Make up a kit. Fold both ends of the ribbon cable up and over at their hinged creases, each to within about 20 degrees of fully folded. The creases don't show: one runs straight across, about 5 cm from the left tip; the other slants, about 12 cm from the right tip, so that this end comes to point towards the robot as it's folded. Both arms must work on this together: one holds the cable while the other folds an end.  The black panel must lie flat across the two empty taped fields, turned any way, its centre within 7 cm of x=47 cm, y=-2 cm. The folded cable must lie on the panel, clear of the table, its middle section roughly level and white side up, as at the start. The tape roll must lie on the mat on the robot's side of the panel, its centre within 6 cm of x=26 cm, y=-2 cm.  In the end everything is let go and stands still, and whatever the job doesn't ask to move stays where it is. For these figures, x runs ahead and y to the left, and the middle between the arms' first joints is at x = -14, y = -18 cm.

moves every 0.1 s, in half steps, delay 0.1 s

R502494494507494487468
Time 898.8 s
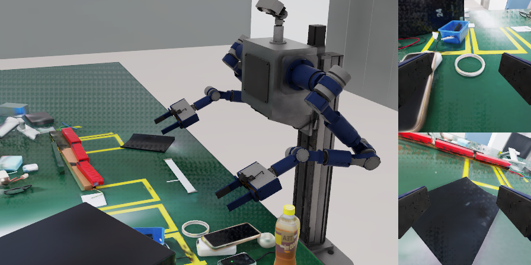C520 R453686786414541471459474587086e581664845 L519683596413538468466502594086e654666644

R503486491514488477468
R502480488515484476489
R502480488515484476500
R501480490517484476500
R501480490515486476500
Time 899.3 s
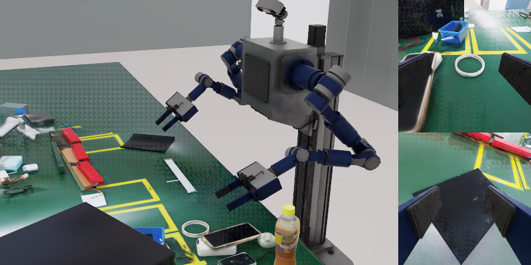C520 R455684783430563467442477578055e557666851 L519683596413538468466503594086e654666644

R500480489515486476500e363494492
R500480489514484477500
R500478489514486477500
R500480489515486476500
R500480487515486476500
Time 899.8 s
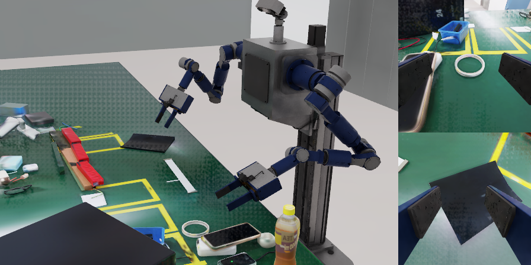C520 R457680779456584469425484564055e519661848 L519683596413538468466503594086e654666644

R500480487515486476500
R500478487513486475500
R500478487512486477500
R501480485514484477500
R501480485513484475500
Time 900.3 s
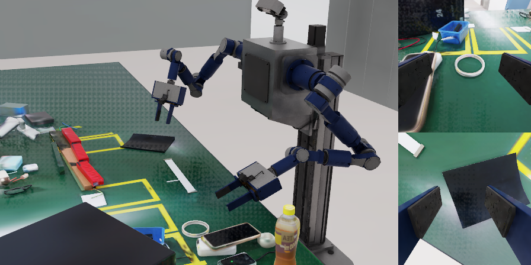C520 R459676777483596478414497550055e497652839 L519683596413538468466503594086e654666644

R499486491507492486500
R497494497
hold
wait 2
R497500490e500504494
R497508465495496496500e498508476
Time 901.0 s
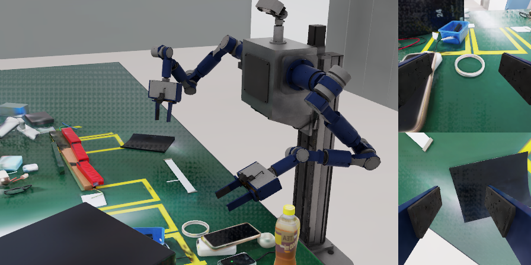C520 R459674775491598481412501547055e491648833 L519683596413538468466503594086e654666644

R499518430491490490500e495512454
R504528399490484486500e491512431
R512534375491478484500e489510411
R524538356494472487500e491504395
R536542345498468489500e495496384
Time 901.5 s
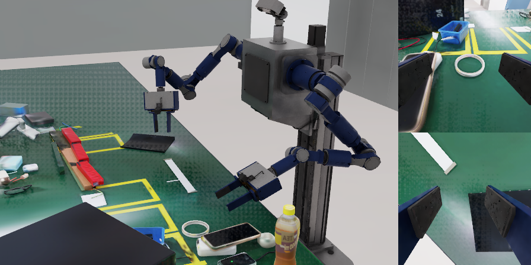C520 R461682751505596474407514533055e489650816 L519683596413538468466503594086e654666644

R550544342503462492500e499486377
R558544349508458501500e504476374
R563542363513456507500e511466379
R563538382515456512500e517460387
R554532402515458518500e521458399
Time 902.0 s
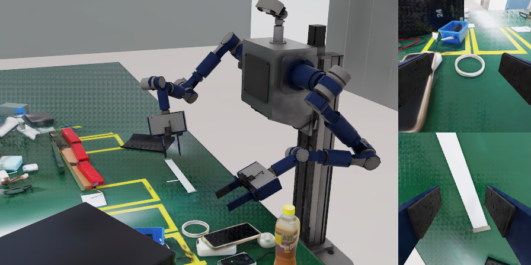C520 R475694712515598486401515498055e490644785 L519683596413538468466503594086e654666644

R541526425514462520500e524460413
R528518444512468519500e523464430
R518510462511476517500e518470449
R510504478507486509500e511480468
R503500491501494503500e504494489
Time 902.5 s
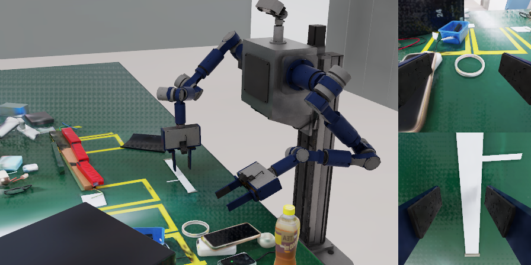C520 R485700696501600501405501468055e495635766 L519683596413538468466503594086e654666644

hold
hold
hold
hold
R494504498 L500500500500500500460
R491508497 L500500500500500500460
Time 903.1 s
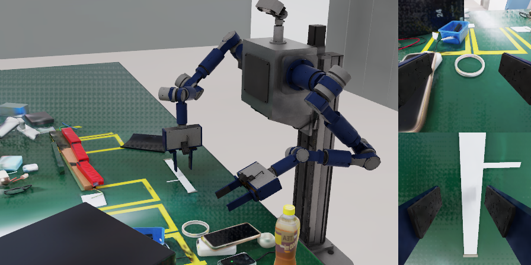C520 R484701695501600500405501467055e496634764 L519683596413538468466503594063e654666644

R491508497500498500500 L500500500500500500460
R492508497 L500500500500500500460
R492508497500498500500 L500500500500500500466
R492506497 L500500500500500500481
R494504498
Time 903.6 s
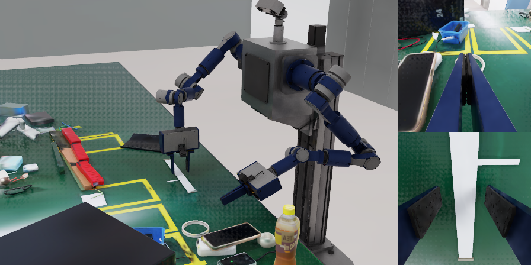C520 R482703695501600501406501466055e496634764 L519683596413538468466503594000e654666644

R498506499
R500508500 Le505498487
R500508500 Le505498485
R500508500
R500508500
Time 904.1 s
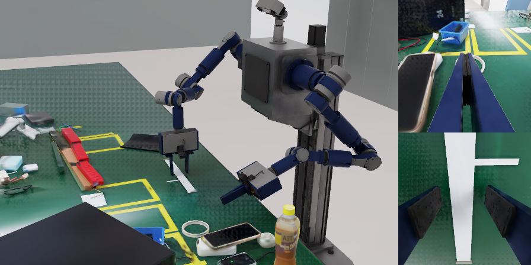C520 R481704695501600501406501467055e496634764 L519683596413538467466502594000e654666643

R500506500
R500506500
R500508500
R500510500
R500506500
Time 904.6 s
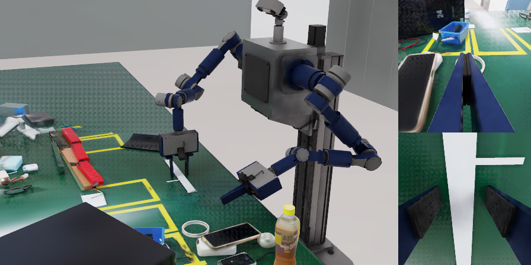C520 R481707695501600501406501467055e496635764 L519682595413538467466502594000e654666643

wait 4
R503500499
R504500499
R502500501500498500460
R500500500500498500460
R500500500500500500468
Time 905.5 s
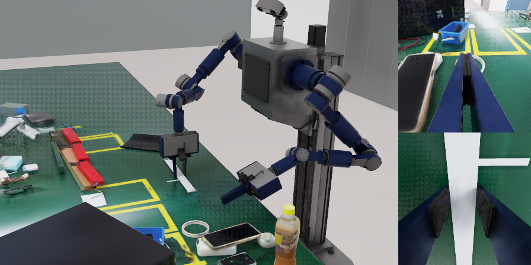C520 R481707695500600501406501466031e496635764 L519682596413538467466502594000e654666643

R502502501500500500469
R502500501500500500469
R500500500500500500469
R498488499
R498476499
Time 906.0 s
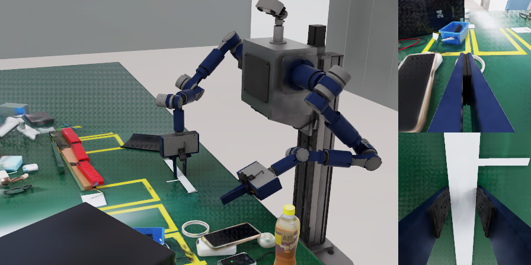C520 R481707695500600501406501465031e496635764 L519682596413538467466502594000e654665643

R500482500
R494484500500504500490
R488480498
R486476497500506500490
R488476498500506500490
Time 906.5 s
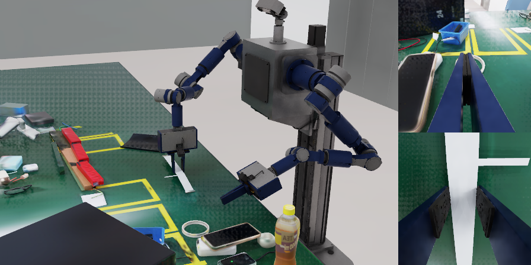C520 R479702695500600501405500468031e495632763 L519682596413538467466502594000e654665643

R492482497
R491482497500504500490
R486478497500508500490
R484478497500508500490
R484478497500506500490
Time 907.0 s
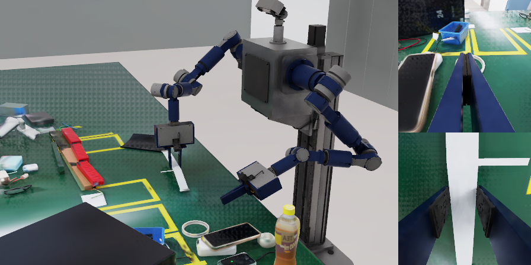C520 R476695694501600501404501473031e494628762 L519682596413538467466502594000e654665643

R486476497500506500490
R486476497500506500490
R484478497500506500490
R485478495500506500490
R485476495499506502490
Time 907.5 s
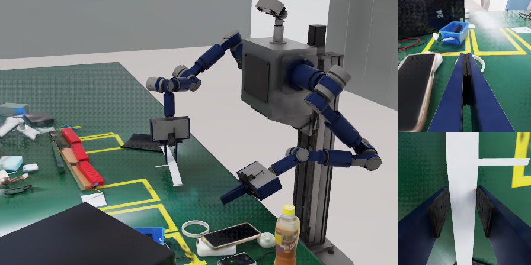C520 R472689693501600501402501479032e493623760 L519683596413538467466502594000e654665643

R486476497499508502490
R490476499
R492474497
R494472498500502500490
R496482499
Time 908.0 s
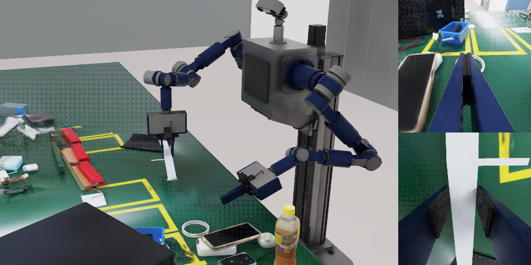C520 R469682692500600500401500483032e492618758 L519683596413538467466502594000e654666643

R498496499
hold
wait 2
L488500509502502501500e494504494
L461500533507512505500e477516475
L426496565511524506500e455528452
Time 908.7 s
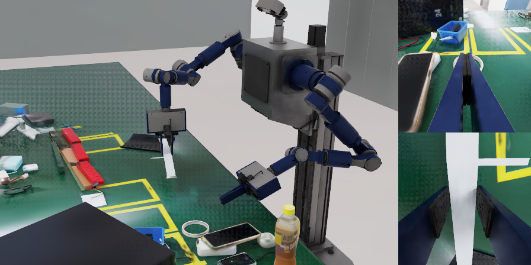C520 R469682692500600500401500483032e492617758 L517683598413538470468500595000e652667640

L400494596513534505500e432536429
L389490622513542505500e412536412
L392488638508548501500e396526398
L408492641503554497500e384512389
L430502632497554490500e379494385
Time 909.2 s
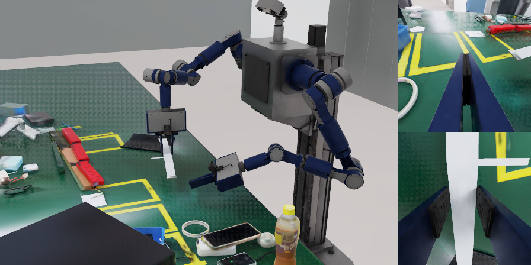C520 R469682692500600500401500483032e492617758 L489682633409538514510489599000e628672616

L454516613489552483500e379476387
L474528580483546481500e387458394
L492536546479538480500e402446404
L503538516478530479500e419440418
L506534494481522483500e436444435
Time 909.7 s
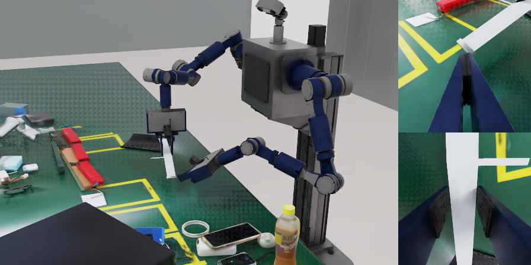C520 R469682692500600500401500483032e492617758 L483690652427556539545496589000e603665592

L507526486484516486500e455454452
L505514487490508492500e473472474
L500502494e491490490
hold
hold
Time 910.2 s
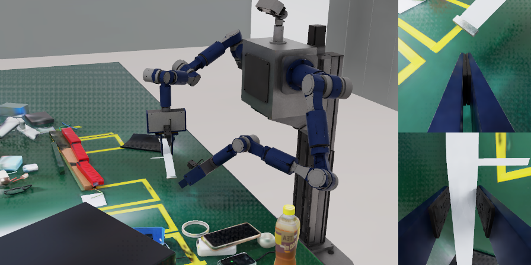C520 R469682692500600500401500483032e492617758 L484695650436566540553501585000e593657584

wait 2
L476506519
L455512537
L452496538
L455480531
L475454506
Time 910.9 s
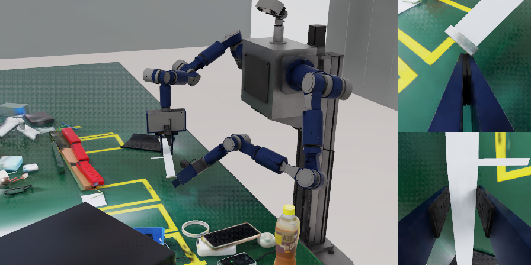C520 R469682692500600501401500484032e492617758 L475695656437567539553501585000e586658588

L496432486e483488494
L500430487e482490498
L499434497
L497436509
L496436518
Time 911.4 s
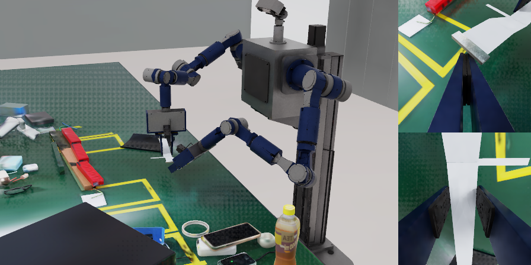C520 R469682692500600501401500484032e492617758 L474678655437567539553501585000e578654588

L496442522
L496448522
L495452521
L494452523e463494527
L495468526e469504534
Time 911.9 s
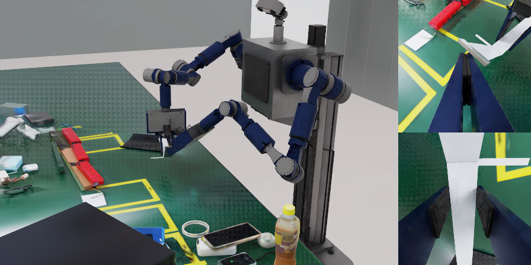C520 R469682692500600501401500484032e492617758 L473665661437567539553501585000e570651590

L495482526
L496494524
L496502524
L498514518
L498522512e507526528
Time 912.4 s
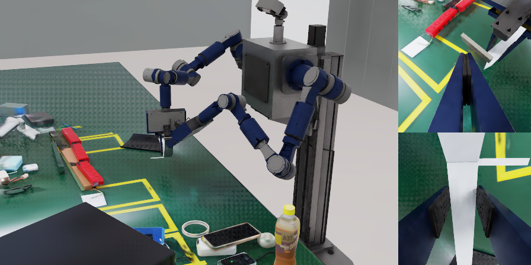C520 R469682692500600501401500484032e492617758 L472663667436566539553501585000e565653597

L500530506e515530529
L501534504
L499536502
L501536504
L499536508e517524523
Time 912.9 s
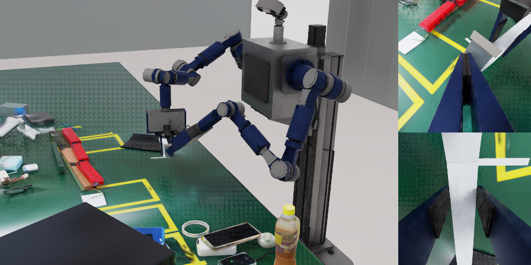C520 R469682692500600501401500484032e492617758 L472670669436566540553500585000e569658601

L499536510e516526527
L500534513
L499532515
L497526516
L498522516
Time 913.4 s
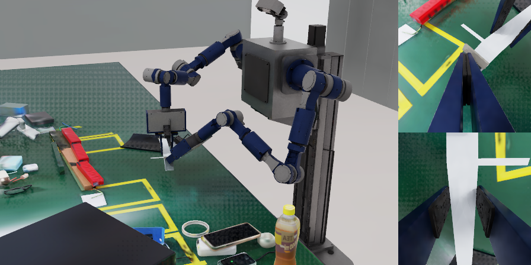C520 R469682692500600501401500484032e492617758 L472681672437567539553500585000e573663606

L497518516e507518534
L497514516e506518536
L498512516
L499512515
L501496498
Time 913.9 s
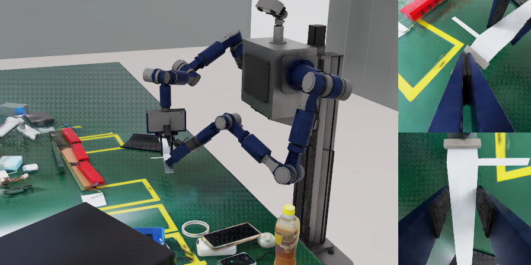C520 R469682692500600501401500484032e492617758 L471685676437567539553501585000e574666612

L503480484
L507464487e492498506
L510456491e488496509
L514452496
L516450497
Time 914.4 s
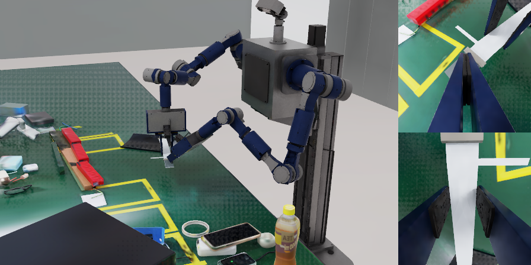C520 R469682692500600501401500484032e492617758 L473676673437567539553501585000e573665612

L508470496
L500492500
hold
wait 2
L514514503e513508498
L550550509498504499500e554528498
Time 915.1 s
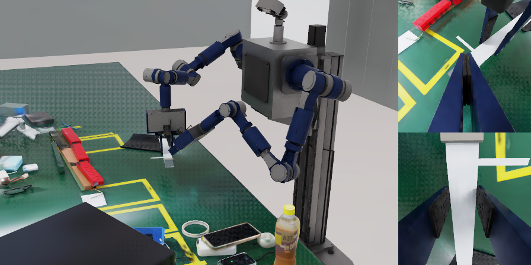C520 R469682692500600501401500484032e492617758 L475672674436566540553501585000e573665611

L595586521496510499500e601546497
L628598535496512499500e633548496
L640584541501514498500e641536497
L626556538503512497500e625522500
L584530526503508497500e580508501
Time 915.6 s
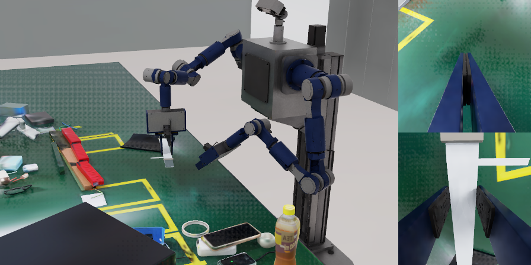C520 R469682692500600501401500484032e492617758 L503692682441567545562501579000e598674611

L534512512e534502499
L506504502
hold
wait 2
R500500500500544500490
R500500500500588500490
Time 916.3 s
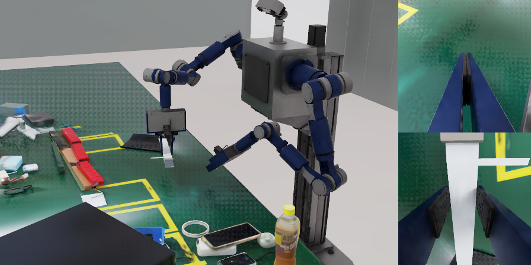C520 R469681692500600500400500499031e492617758 L511694684443567547564500577000e607675611

R502500501500596500490
R502500501500594500490
R500500500501594498490
R500500500500596500490
R502500501500594500490
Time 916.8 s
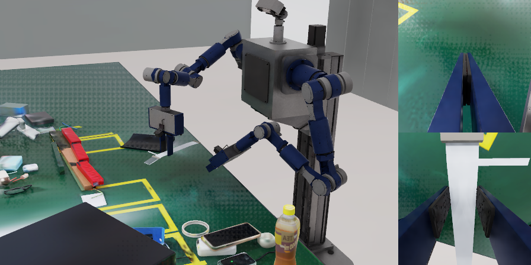C520 R469681692500600500434500575031e495619756 L511694684443567547564500577000e607675611

R502502501500594500490
R500502500500596500490
R500500500500596500490
R500500500500552500490
R503500499500506500490
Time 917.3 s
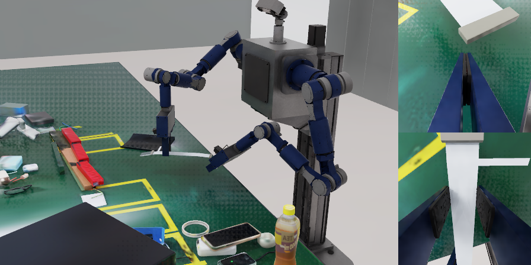C520 R469681692500600500517500599031e498622754 L511694684443567547564500577000e607675611

hold
hold
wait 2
L497482508
L494464517
L493452513e481516561
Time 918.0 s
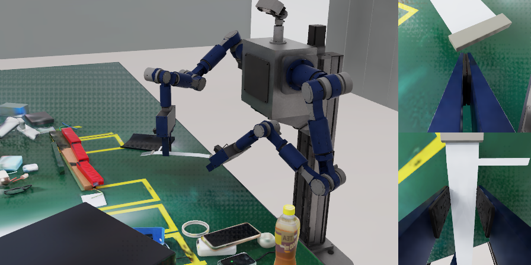C520 R469681692500600500517500599031e498622754 L510691685443568547564500577000e604676613

L495444502e480514567
L488442498
L481442493
L472448490e446496534
L462454487e448494539
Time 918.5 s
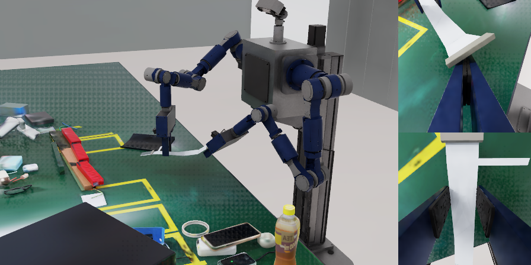C520 R469681692500600501517500599031e498622754 L506677684443568547564500577000e592676622

L457462485
L449470482
L445480481
L446488479
L449498478e475488493
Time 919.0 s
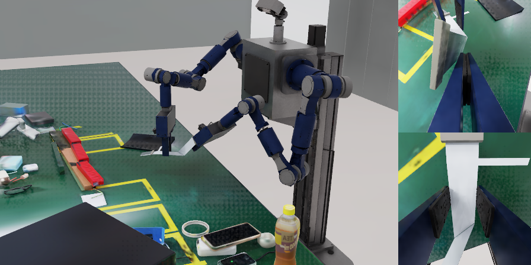C520 R469681692500600501517500599031e498622754 L493670679443567547564500577000e580672625

L451506476
L458512475
L463516474
L471520479
L477522481
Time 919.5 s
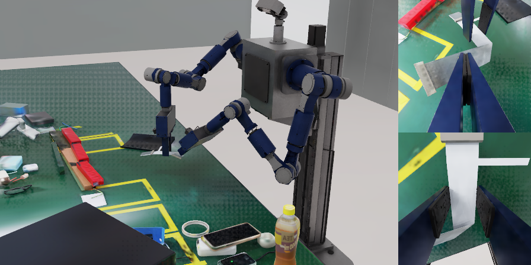C520 R469681692500600501517500599032e498622754 L482673673443567547564500577000e576670622

L486520486
L490518492
L499492496
L506464494
L504452495499500502540
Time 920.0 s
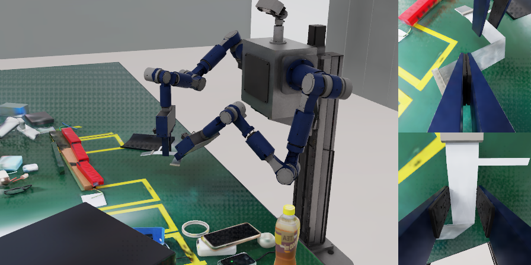C520 R469681692500600501517500599032e498622754 L480673670443567547564500577000e575669620

L503452499499500502540
L500474500500500500523
L500494500
hold
hold
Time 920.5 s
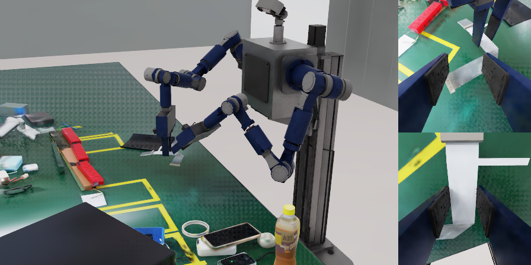C520 R469681692500600500516500599032e497623755 L480667670442567547563501577041e571667620

hold
R497502503e497502501
R490504509498496499490e493504508
R481506517499492497490e488508515
R474512527499488497490e484510522
R467514533498484499490e479516531
R459516543498482499490e474518537
R454518552496478499490e471522545
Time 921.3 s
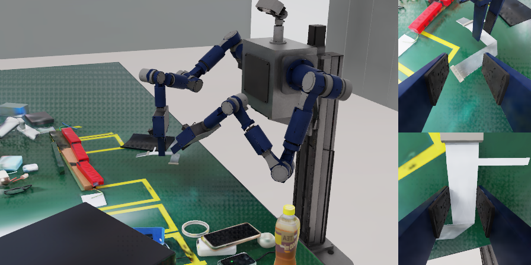C520 R463684698501600499504501600032e494625760 L480667670442567547563501577041e571667620

R451520561496474499490e471524553
R450520569496472499490e470522560
R448518575496470499490e471522564
R448518581497468501490e473522569
R452518587497466503490e475522576
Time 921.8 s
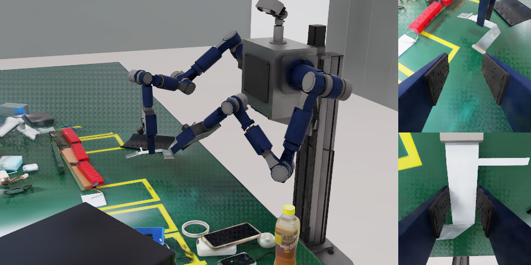C520 R450688716503600495476505597031e486631775 L480667670442567547563501577041e571667620

R455516592497464503490e478520581
R457516597499462504490e480516582
R463512599499460504490e483512583
R468510601501460503490e488510583
R474508599501460503490e492506582
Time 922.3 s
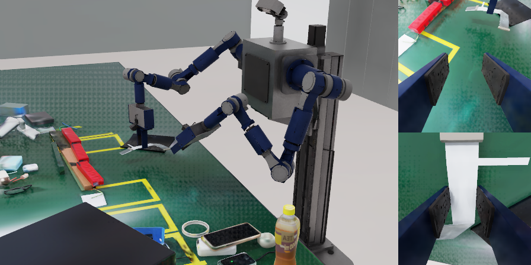C520 R438692741502600494441506581031e481636797 L480667670442567547563501577041e571667620

R481504597501460504490e496504583
R486502595502462505490e499502580
R489502592503462503490e501496575
R493498585503464503490e503494569
R498496578504466501490e505492563
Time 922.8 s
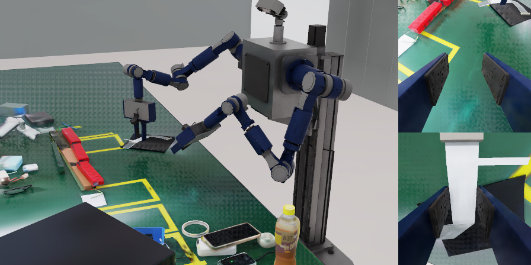C520 R434693768500600496413502549031e480636819 L480667670442567547563501577041e571667620

R501496570504468501490e505490557
R501496562504474501490e507492551
R503498552504478501490e507492541
R505496540502482501490e506492532
R505498529503486499490e505494523
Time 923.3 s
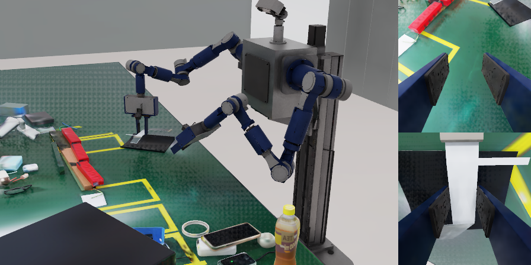C520 R435692783500600499403500526031e482634831 L480667670442567547563501577041e571667620

R500498517502492501490e502496511
R500498506e501498504
hold
hold
hold
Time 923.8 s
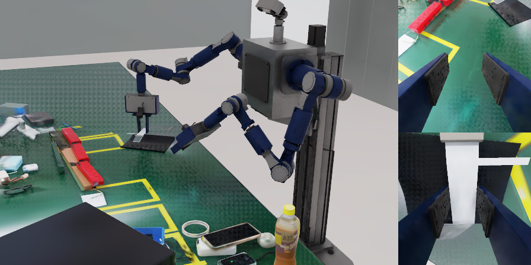C520 R435692785500600500403500522032e482634834 L480667670442567547563501577041e571667620

hold
R498512499
R498524499
R499528497
R498520499
R500520500
R498524499
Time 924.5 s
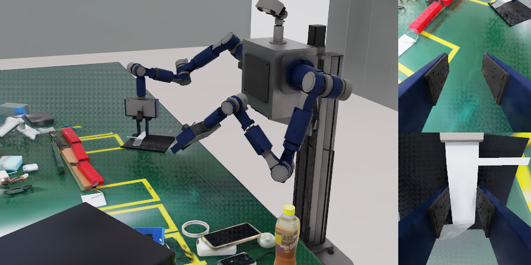C520 R435697785500600500403500523032e483636834 L480667670442567547563501577041e571667620

R500524500
R500520500
R500516500
R500514500
R500512500
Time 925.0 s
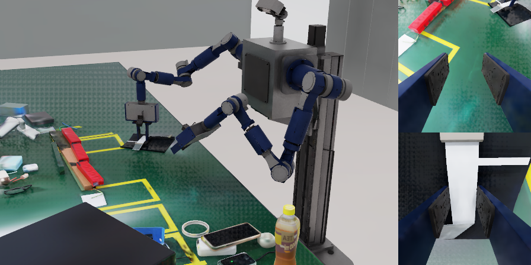C520 R434702785500600500403500523032e484637834 L480667670442567547563501577041e571667620

R500508500
R500504500500498500527
R500502500500498500527
R500500500500500500516
hold
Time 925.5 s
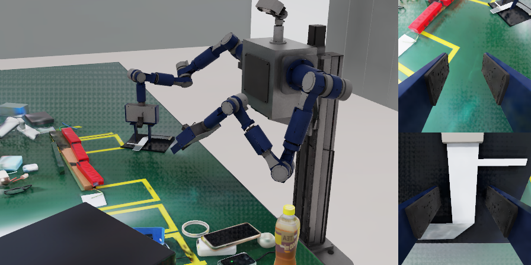C520 R434703785500600500402500522058e485638834 L480667670442567547563501577041e571667620

hold
hold
R500488500501500498512
R500476500500500500512
R499480497
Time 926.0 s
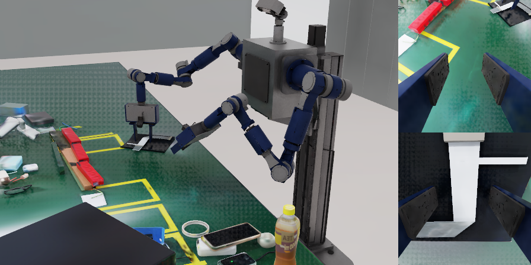C520 R435702786501600501402501522067e484638834 L480667670442567547563501577041e571667620

R500480500500500500516
R500474500500500500516
R498472499500500500505
R500484500
R500496500
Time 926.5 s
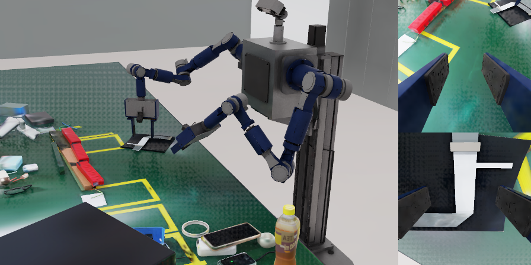C520 R435696785501600500402500521085e483635834 L480667670442567547563501577041e571667620

hold
hold
R502504513498502499500e505500515
R511512546494504500500e522500557
R524518581491504501500e546494599
R537512600490502503500e560480619
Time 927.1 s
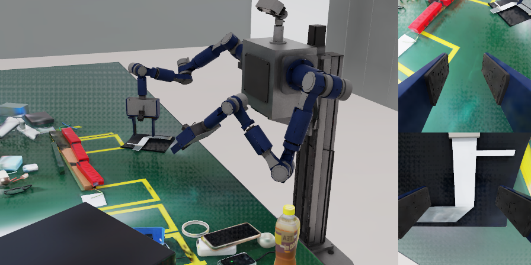C520 R436697791500600497403501523085e486634841 L480667670442567547563501577041e571667620

R544502596492498504500e561464615
R543494577e551456590
R530492547500498500500e530466553
R512498519e512486521
R502500505
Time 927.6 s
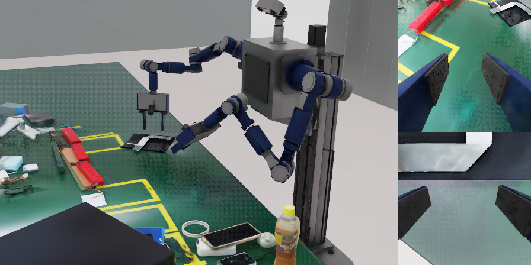C520 R445697810499600492403501522085e498627864 L480667670442567547563501577041e571667620

hold
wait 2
L487518464496488494500e497500501
L468560368485460476500e489494502
L478602267479430452500e478486503
L525616225478412437500e474482501
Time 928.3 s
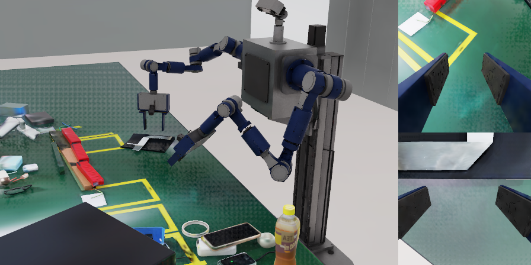C520 R446697810499600492402501522085e498627864 L477677649444578529545499589041e570666620

L582606249485412433500e473480503
L609578318493426440500e477484505
L583544404499454461500e483488505
L532512469501484485500e493494502
L506500496
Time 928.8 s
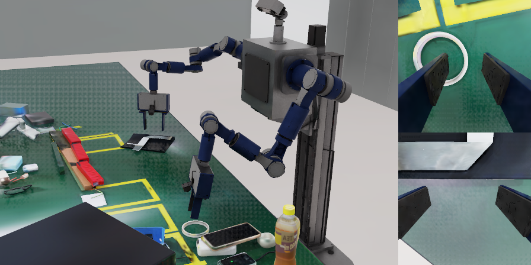C520 R446697810499600492402501522085e499627864 L496698600482598496483501598041e565662621

hold
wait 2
R500512500 L499512502
R498524499 L497524503
R499528497 L499528504
R501524498 L499522504
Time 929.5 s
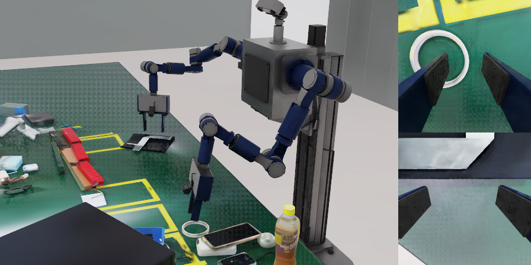C520 R445701810499600492403500522085e499628864 L495701601482598496483500599041e566663621

R500520500 L499518502
R500518500 L499518502
R497510490 L500514500
R493504483 L500510500
R490502480500494500500 L500504500500500500460
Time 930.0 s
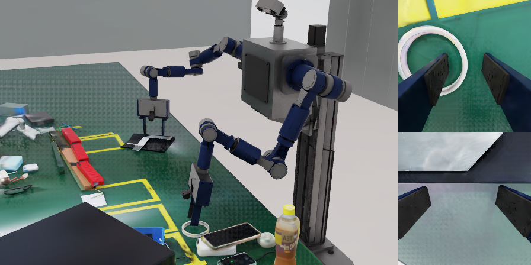C520 R445705809499600492403501522085e499631862 L495705601482598497483500599041e567664622

R488500479500490500500 L500500500500500500460
R488500474498490499500 L500500500500500500482
R488500473498488499500 L500500500500500500492
R486500474500488500500 L500500500500500500493
R490500480500492500500 L500500500500500500493
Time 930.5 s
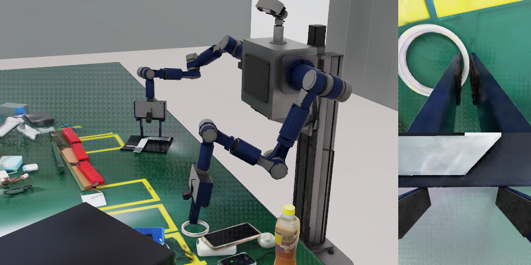C520 R442705804500600492401501514085e495634857 L495705601482598497483500599008e567664622

R492498480500494500500
R491498478500492500500
R488500473499490502500
R488500473499490502500
R492500476500492500500
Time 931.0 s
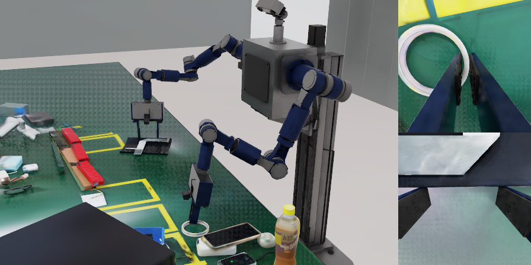C520 R439705798500600492400500506085e492635851 L495705601482598497483500599008e567664622

R493500476500492500500 L500496500
R492498474498490499500 L500490500
R493498472498490499500 L500488500
R494500470500492500500 L500488500
R495500477500494500500 L500490500
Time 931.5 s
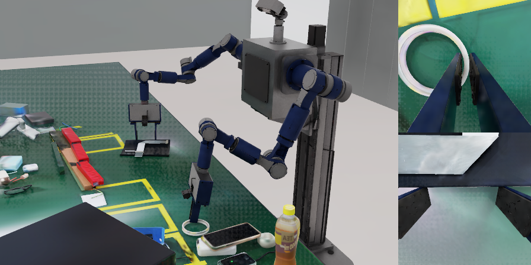C520 R437705790501600492400501497085e489636844 L496704601483598496483501599008e567664622

R495500477500492500500 L500488500
R494500475500492500500 L500486500
R495500471500492500500 L500486500
R497500471500492500500 L500486500
R498498476500494500500 L498490499
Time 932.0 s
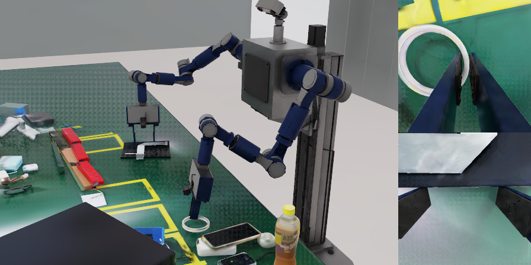C520 R436705784502600492401501490085e486637838 L496700601483598496483501599008e565663622

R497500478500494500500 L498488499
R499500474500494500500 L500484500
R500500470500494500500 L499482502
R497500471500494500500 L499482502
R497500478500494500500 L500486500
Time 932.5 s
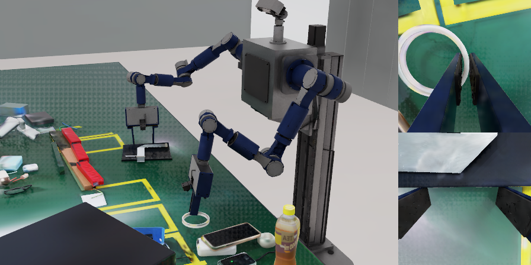C520 R435705777502600493401501485085e484637833 L496696601483598496483501599008e564662621

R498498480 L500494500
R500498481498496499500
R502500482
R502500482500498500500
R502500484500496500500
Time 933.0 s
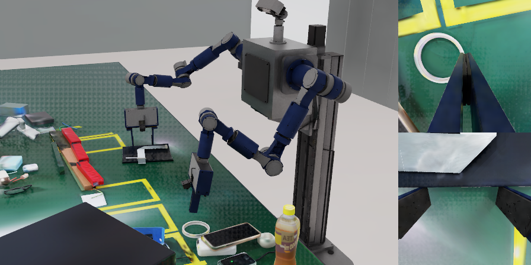C520 R435705772502600492402501481085e483637829 L495695601483598496483501599000e563661621

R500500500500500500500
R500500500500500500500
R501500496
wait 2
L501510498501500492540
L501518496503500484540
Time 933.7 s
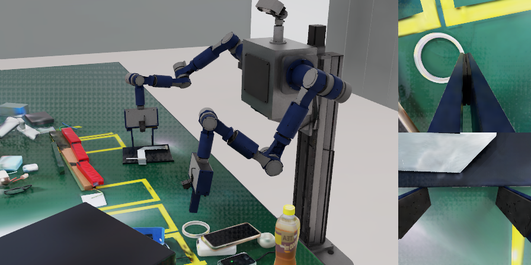C520 R436705771503600492402501481085e483637828 L496696601484599497483501599009e562661621

L501518498504500482522
L501518496502500482500
L501520498501500485500
L501520498501500492500
L501512498
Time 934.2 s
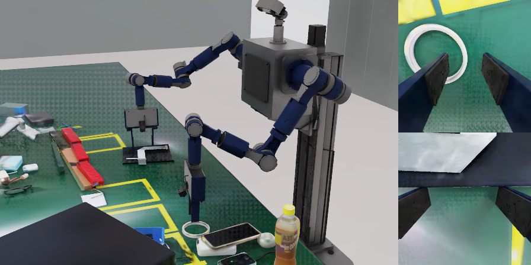C520 R436705771503600492402501481085e483637828 L496701601499600499483501599040e557656619

L498510499
L498512499
L500512500
L502512501
L502508501
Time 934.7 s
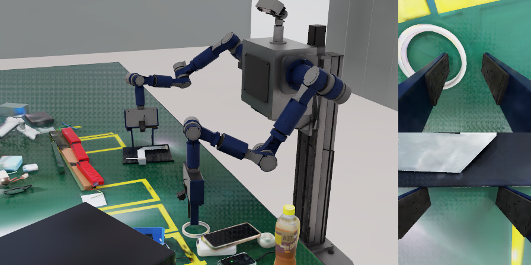C520 R436705771503600492402501481085e483637828 L496704601499600499483500599040e558656619

L500506500
L500508500
L500508500
L500506500
hold
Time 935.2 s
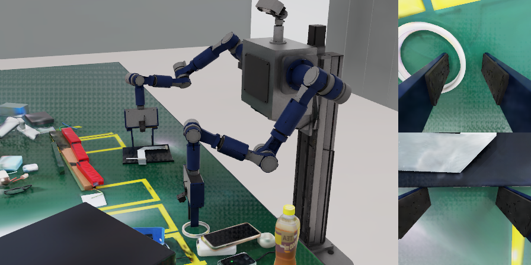C520 R436705771503600492402501481085e483637828 L496706601499600500483500598040e558657620

hold
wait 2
L499500496
L500502494
L501502496
L500502500
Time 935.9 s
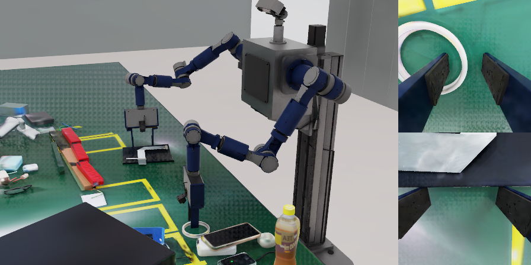C520 R436705771503600492402501481085e483637828 L496707601500600499483501599040e559657619

L500502500500500500460
L500500500500500500460
L500500500500500500483
L500500500500500500492
L500500500500500500492
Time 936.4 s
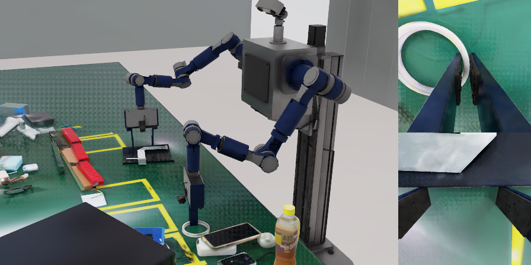C520 R436705771503600492402501481085e483637828 L496707600499600499483501599008e559657619

L500500500500500500492
L500490500
L500480500
L500476500
L500474500
L500470500
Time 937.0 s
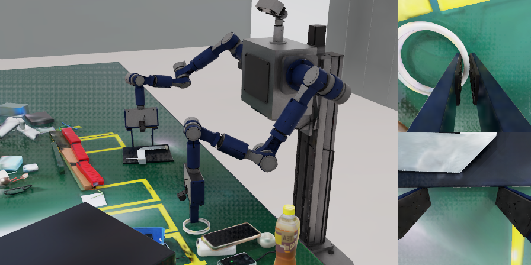C520 R436705771503600492402501481085e483637828 L496702600500600499483501599008e557656619

L498468499
L498480499
L500494500
hold
hold
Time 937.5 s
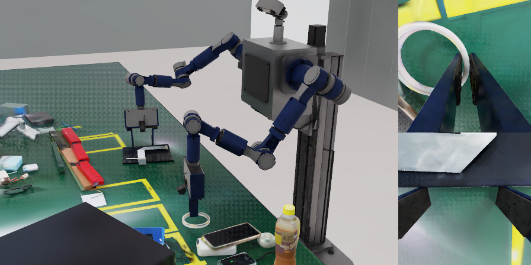C520 R436705771503600492402501481085e483637828 L496698600500600499483501599008e556654619

hold
R500500494 L502500513500502500492
R500500487500498500500 L504500525
R502500484 L503502527500504500492
R502500484499498502500 L503502527
R500500487 L503500520500504500492
R502500482500496500500 L503500520
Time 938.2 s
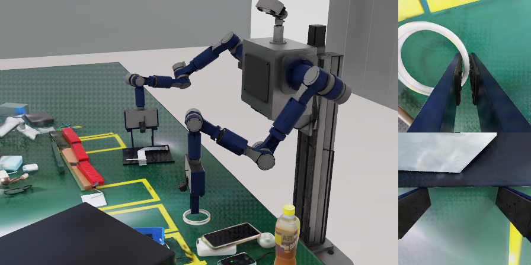C520 R436705769502600492402501479085e482638825 L497698606500600499485501599008e556656622

R502500475 L504500525500504500492
R504500472500496500500 L505500529
R504500472 L505500527500504500492
R501498479 L503500520
R503498480500498500500 L502500520500504500492
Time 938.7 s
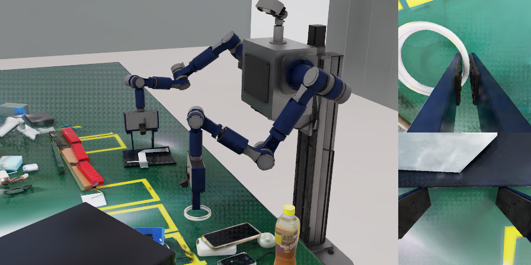C520 R436705762502600493403501476085e481638821 L498698612500600499489501599008e557657625

R505500474500496500500 L504500525
R506500472 L505500527500504500492
R504500472500498500500 L505500527500506500492
R503500480 L502500520
R505500479498498499500 L502500520
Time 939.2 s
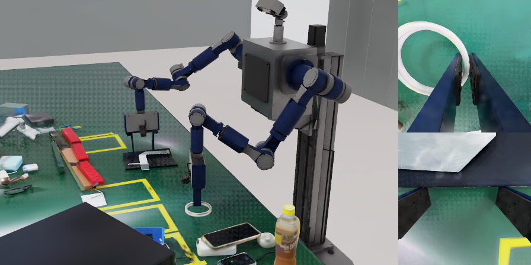C520 R437705756503600493404501474085e481637815 L499698619500600499493501600008e558659629

R504500476 L504500525500504500492
R506498472500498500500 L505500527
R506498472 L505500527500504500492
R505500480 L503500520
R505500480 L503500520500504500492
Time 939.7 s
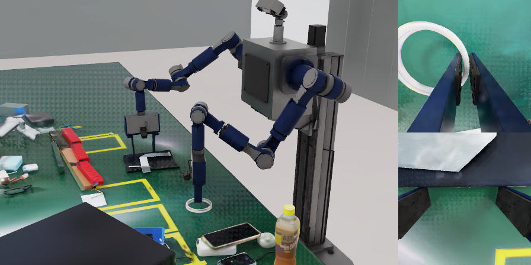C520 R439705750503600493404501472085e480637811 L500698625500600499496501600008e559660632

R507500475500498500500 L503500527
R508500471 L503500529500504500492
R507500473 L503500527
R505500480 L504500518500502500492
R505500480 L503500520500504500492
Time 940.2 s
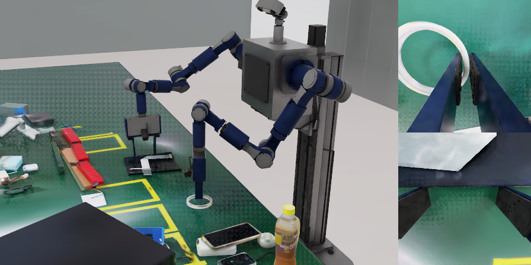C520 R441705743503600493404501471085e480637805 L501698632500600499500501600008e559661636

R507500475 L504500525500504500492
R507498473 L505500527500504500492
R507498473 L505500527500504500492
R505500480 L503500520
R507500481 L502500520500504500492
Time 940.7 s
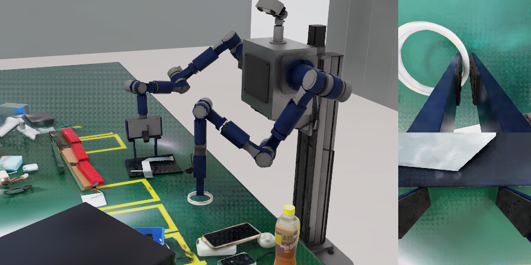C520 R442705737503600493404501471085e481637800 L502698639500600499503501600008e560661640

R509500475 L503500527
R510500472 L505500529502504501492
R509500474 L503500527502504501492
R507500479 L502500518
R505498479498502499500 L503500520500504500492
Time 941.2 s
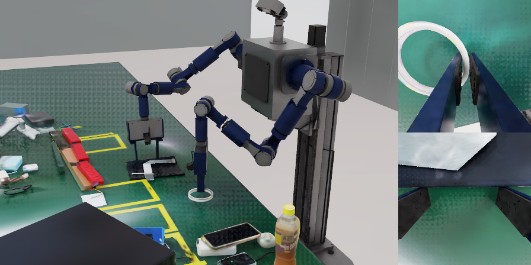C520 R445705731503600493404501471085e481636796 L503698645499600500507500600008e561662643

R506498477 L504500525
R509500474 L505500527500504500492
R509500474498502499500 L505500527500504500492
R507500479 L503500520
R507500481497502501500 L502502520500504500492
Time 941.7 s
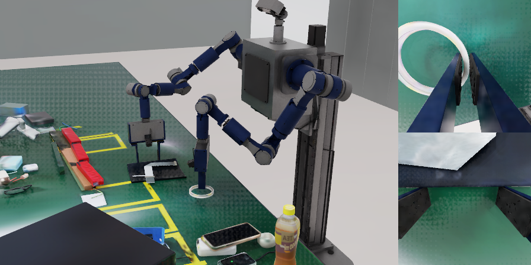C520 R447705725503600492404501472085e482636791 L504698652499600500510500600008e561662647

R509498475497504501500 L504504525500506500492
R510498472 L505504527
R510500472498502499500 L503504527500504500492
R507500481 L502504518
R507500481498504499500 L501512509
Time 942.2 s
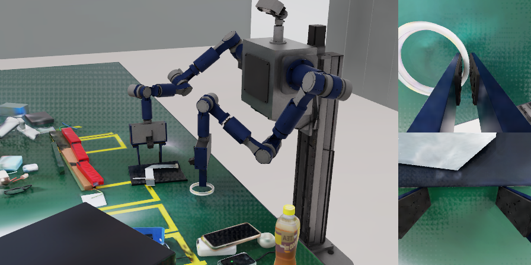C520 R449705719503599490403500474085e483636787 L505699658499600500514500599008e563662649

R509500475 L501518504
R510498472498504499500 L501520503
R510498472 L499522502
R507500481498502499500 L499516502
R507500481496504499500 L500510500
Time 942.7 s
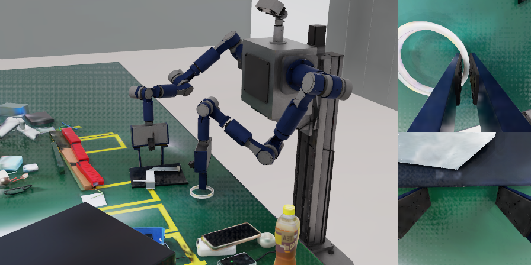C520 R451705713503599489403500477085e485635783 L505704660499600500514500599008e564664649

R509500475 L500510500
R510498472498504499500 L500510500
R510498472498506499500 L500510500
R507500481 L500506500
R507500481497504501500 L500504500
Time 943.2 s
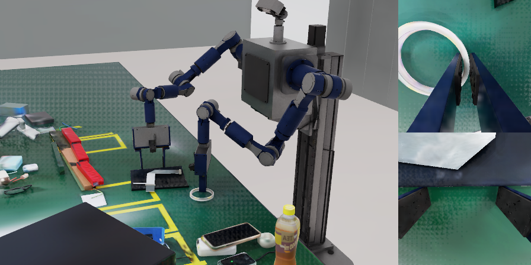C520 R453705707503599487402501481085e486635779 L505706660499600500514500599008e565664649

R509500475497506501500 L500504500
R510498472498506499500
R510500472498506499500 L501502498
R509500482
R507498481498504499500 L500502500500500500532
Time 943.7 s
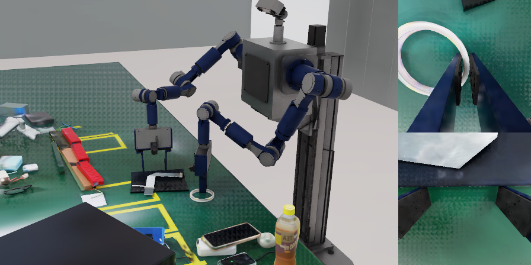C520 R455705702502599485401500485085e488634775 L505707659499600500514500599008e566665649

R507500475498508499500 L500500500500500500532
R510500472498508499500 L500500500500500500516
R510500472498506499500
R507498481498504499500
R507498481498506499500
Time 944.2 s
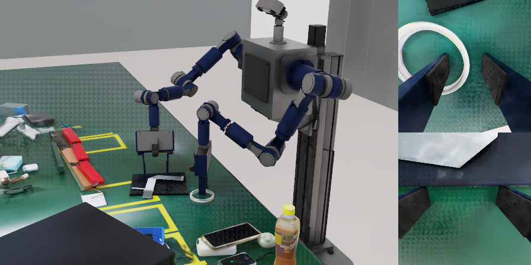C520 R457705695502599484400500491085e490633770 L505707659499600500514500599039e566665649

R507500475497508501500
R508498471497510501500
R509500474498508499500
R507500479498506499500
R507498479498506499500 L500492500
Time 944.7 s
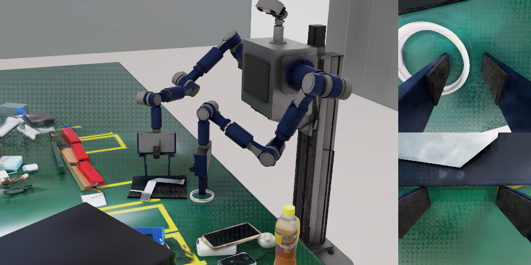C520 R459705689500598482400500498085e492631766 L505707659499600500514500599039e565664649

R507500475498510499500 L500482500
R507500473497510501500 L500480500
R508498471496508501500 L498480499
R505498479498508499500 L500484500
R505500479498508499500 L500484500500500500540
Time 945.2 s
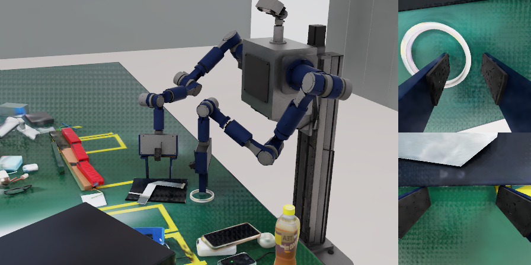C520 R461705683499598480400500506085e494630762 L505703659500600499514501599039e564664649

R507500473496510501500 L501482496499500502540
R507498473496510501500 L499480496501500504522
R506498472496510501500 L501480496501500503506
R504500478496508501500 L501484496
R505500479496508501500 L500486494501500504500
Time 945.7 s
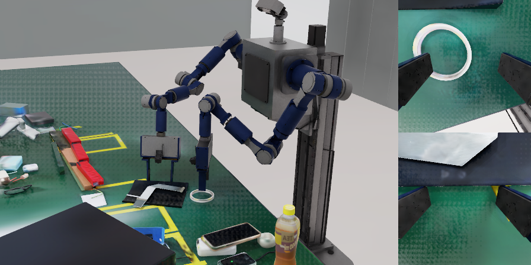C520 R462705676496597476401500514085e496628758 L505698658498600500514501599084e563663649

R505500479497510501500 L503486492
R503498480498508499500 L503488492501500504500
R502498482498506499500 L503488492
R502498482497506501500 L503488492501500504500
R502500484497506501500 L502490494
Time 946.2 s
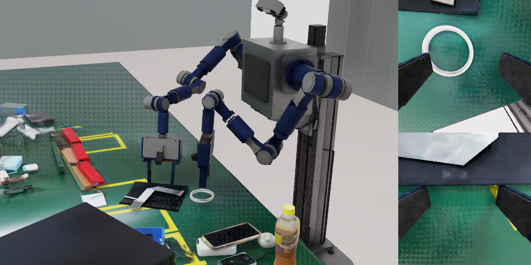C520 R463705671495597475402500520085e498626756 L506694657494600501514500599084e563663649

R503500486497506501500 L501492496
R501498490 L501494496501500503500
R501498492498504499500 L501492496
R503502492 L501492496499500504500
R500500494500504500500 L501492496
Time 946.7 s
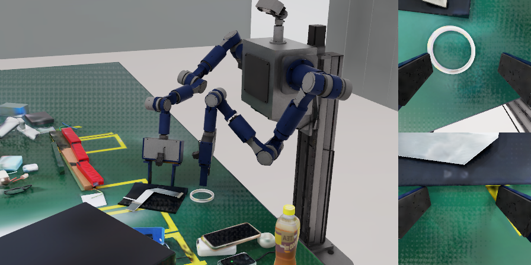C520 R464705668493596474403500524085e499624754 L506692655491600501514500599084e564663648

R501498492 L501492496501500503500
R501498492497504501500 L501492496
R500498494e503502499 L502494494501500503500
R500502494 L502494494
R500502494500502500500 L501492496499500502500
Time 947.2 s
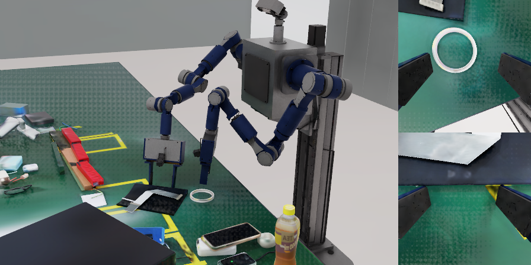C520 R464705666492596473404500527085e500623752 L506690654488599502514500599084e564664648

R501498492498504499500 L501492496499502504500
R503498492 L501492496
R500500494500504500500 L501492496501500503500
R500500494 L499494496
R501498496
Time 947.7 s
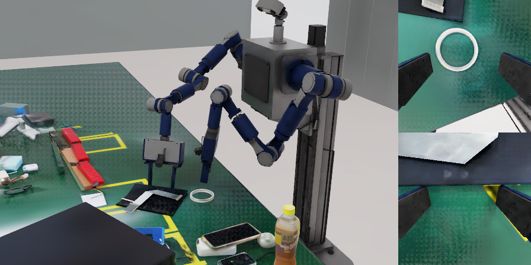C520 R464705665491596473404500529085e501620751 L507688653486599502514500599084e564664647

Re501510503
hold
hold
hold
R497496501e499508504
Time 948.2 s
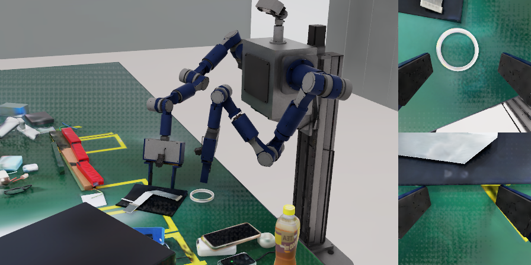C520 R464705664491596473405500530085e501621751 L507688653486599502514500599084e564664647

R493482502498502499500e495512509
R492466506e488516515
R492452512498504499500e486520521
R494444517e484524526
R500440525e484524528
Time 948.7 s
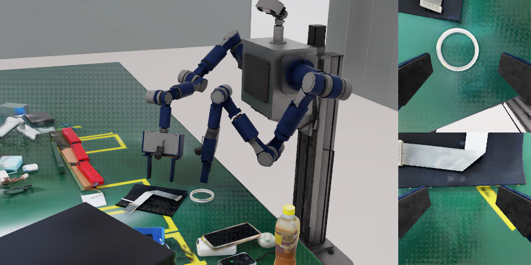C520 R463694666491595471405501531085e499624754 L507688653486599502514500599084e564664647

R508440532e482528532
R516446540e484528534
R519454541500498500500e485526531
R520464539502496501500e489520526
R516474533e493514519
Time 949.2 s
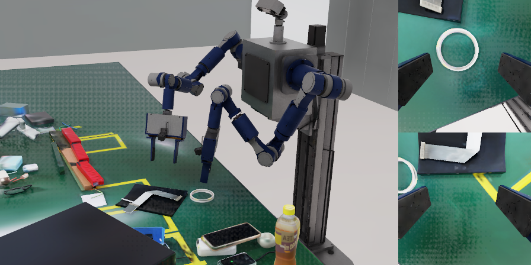C520 R467681674492595471405501530085e495629760 L507688653486599502514500599084e564664647

R508484520e496510511
R501494509e499504504
hold
hold
hold
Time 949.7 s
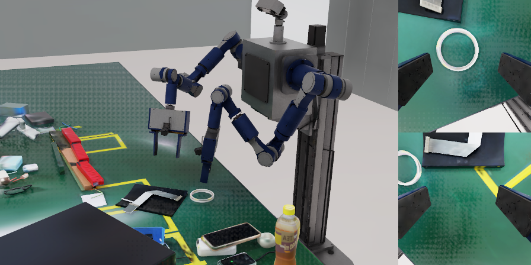C520 R469678678492595471404501529085e494631763 L507688653486599502514500599084e564664647

hold
hold
hold
hold
hold
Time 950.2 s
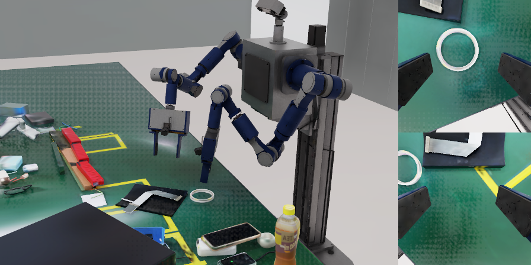C520 R469678678492595471404501529085e494631763 L507688653486599502514500599084e564664647

hold
hold
hold
hold
hold
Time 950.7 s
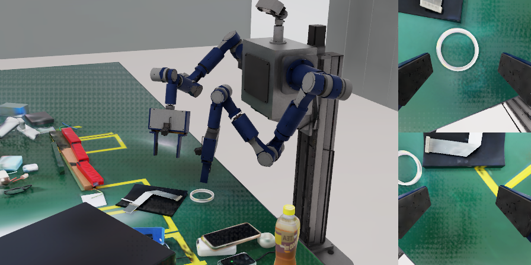C520 R469678678492595471404501529085e494631763 L507688653486599502514500599084e564664647

done
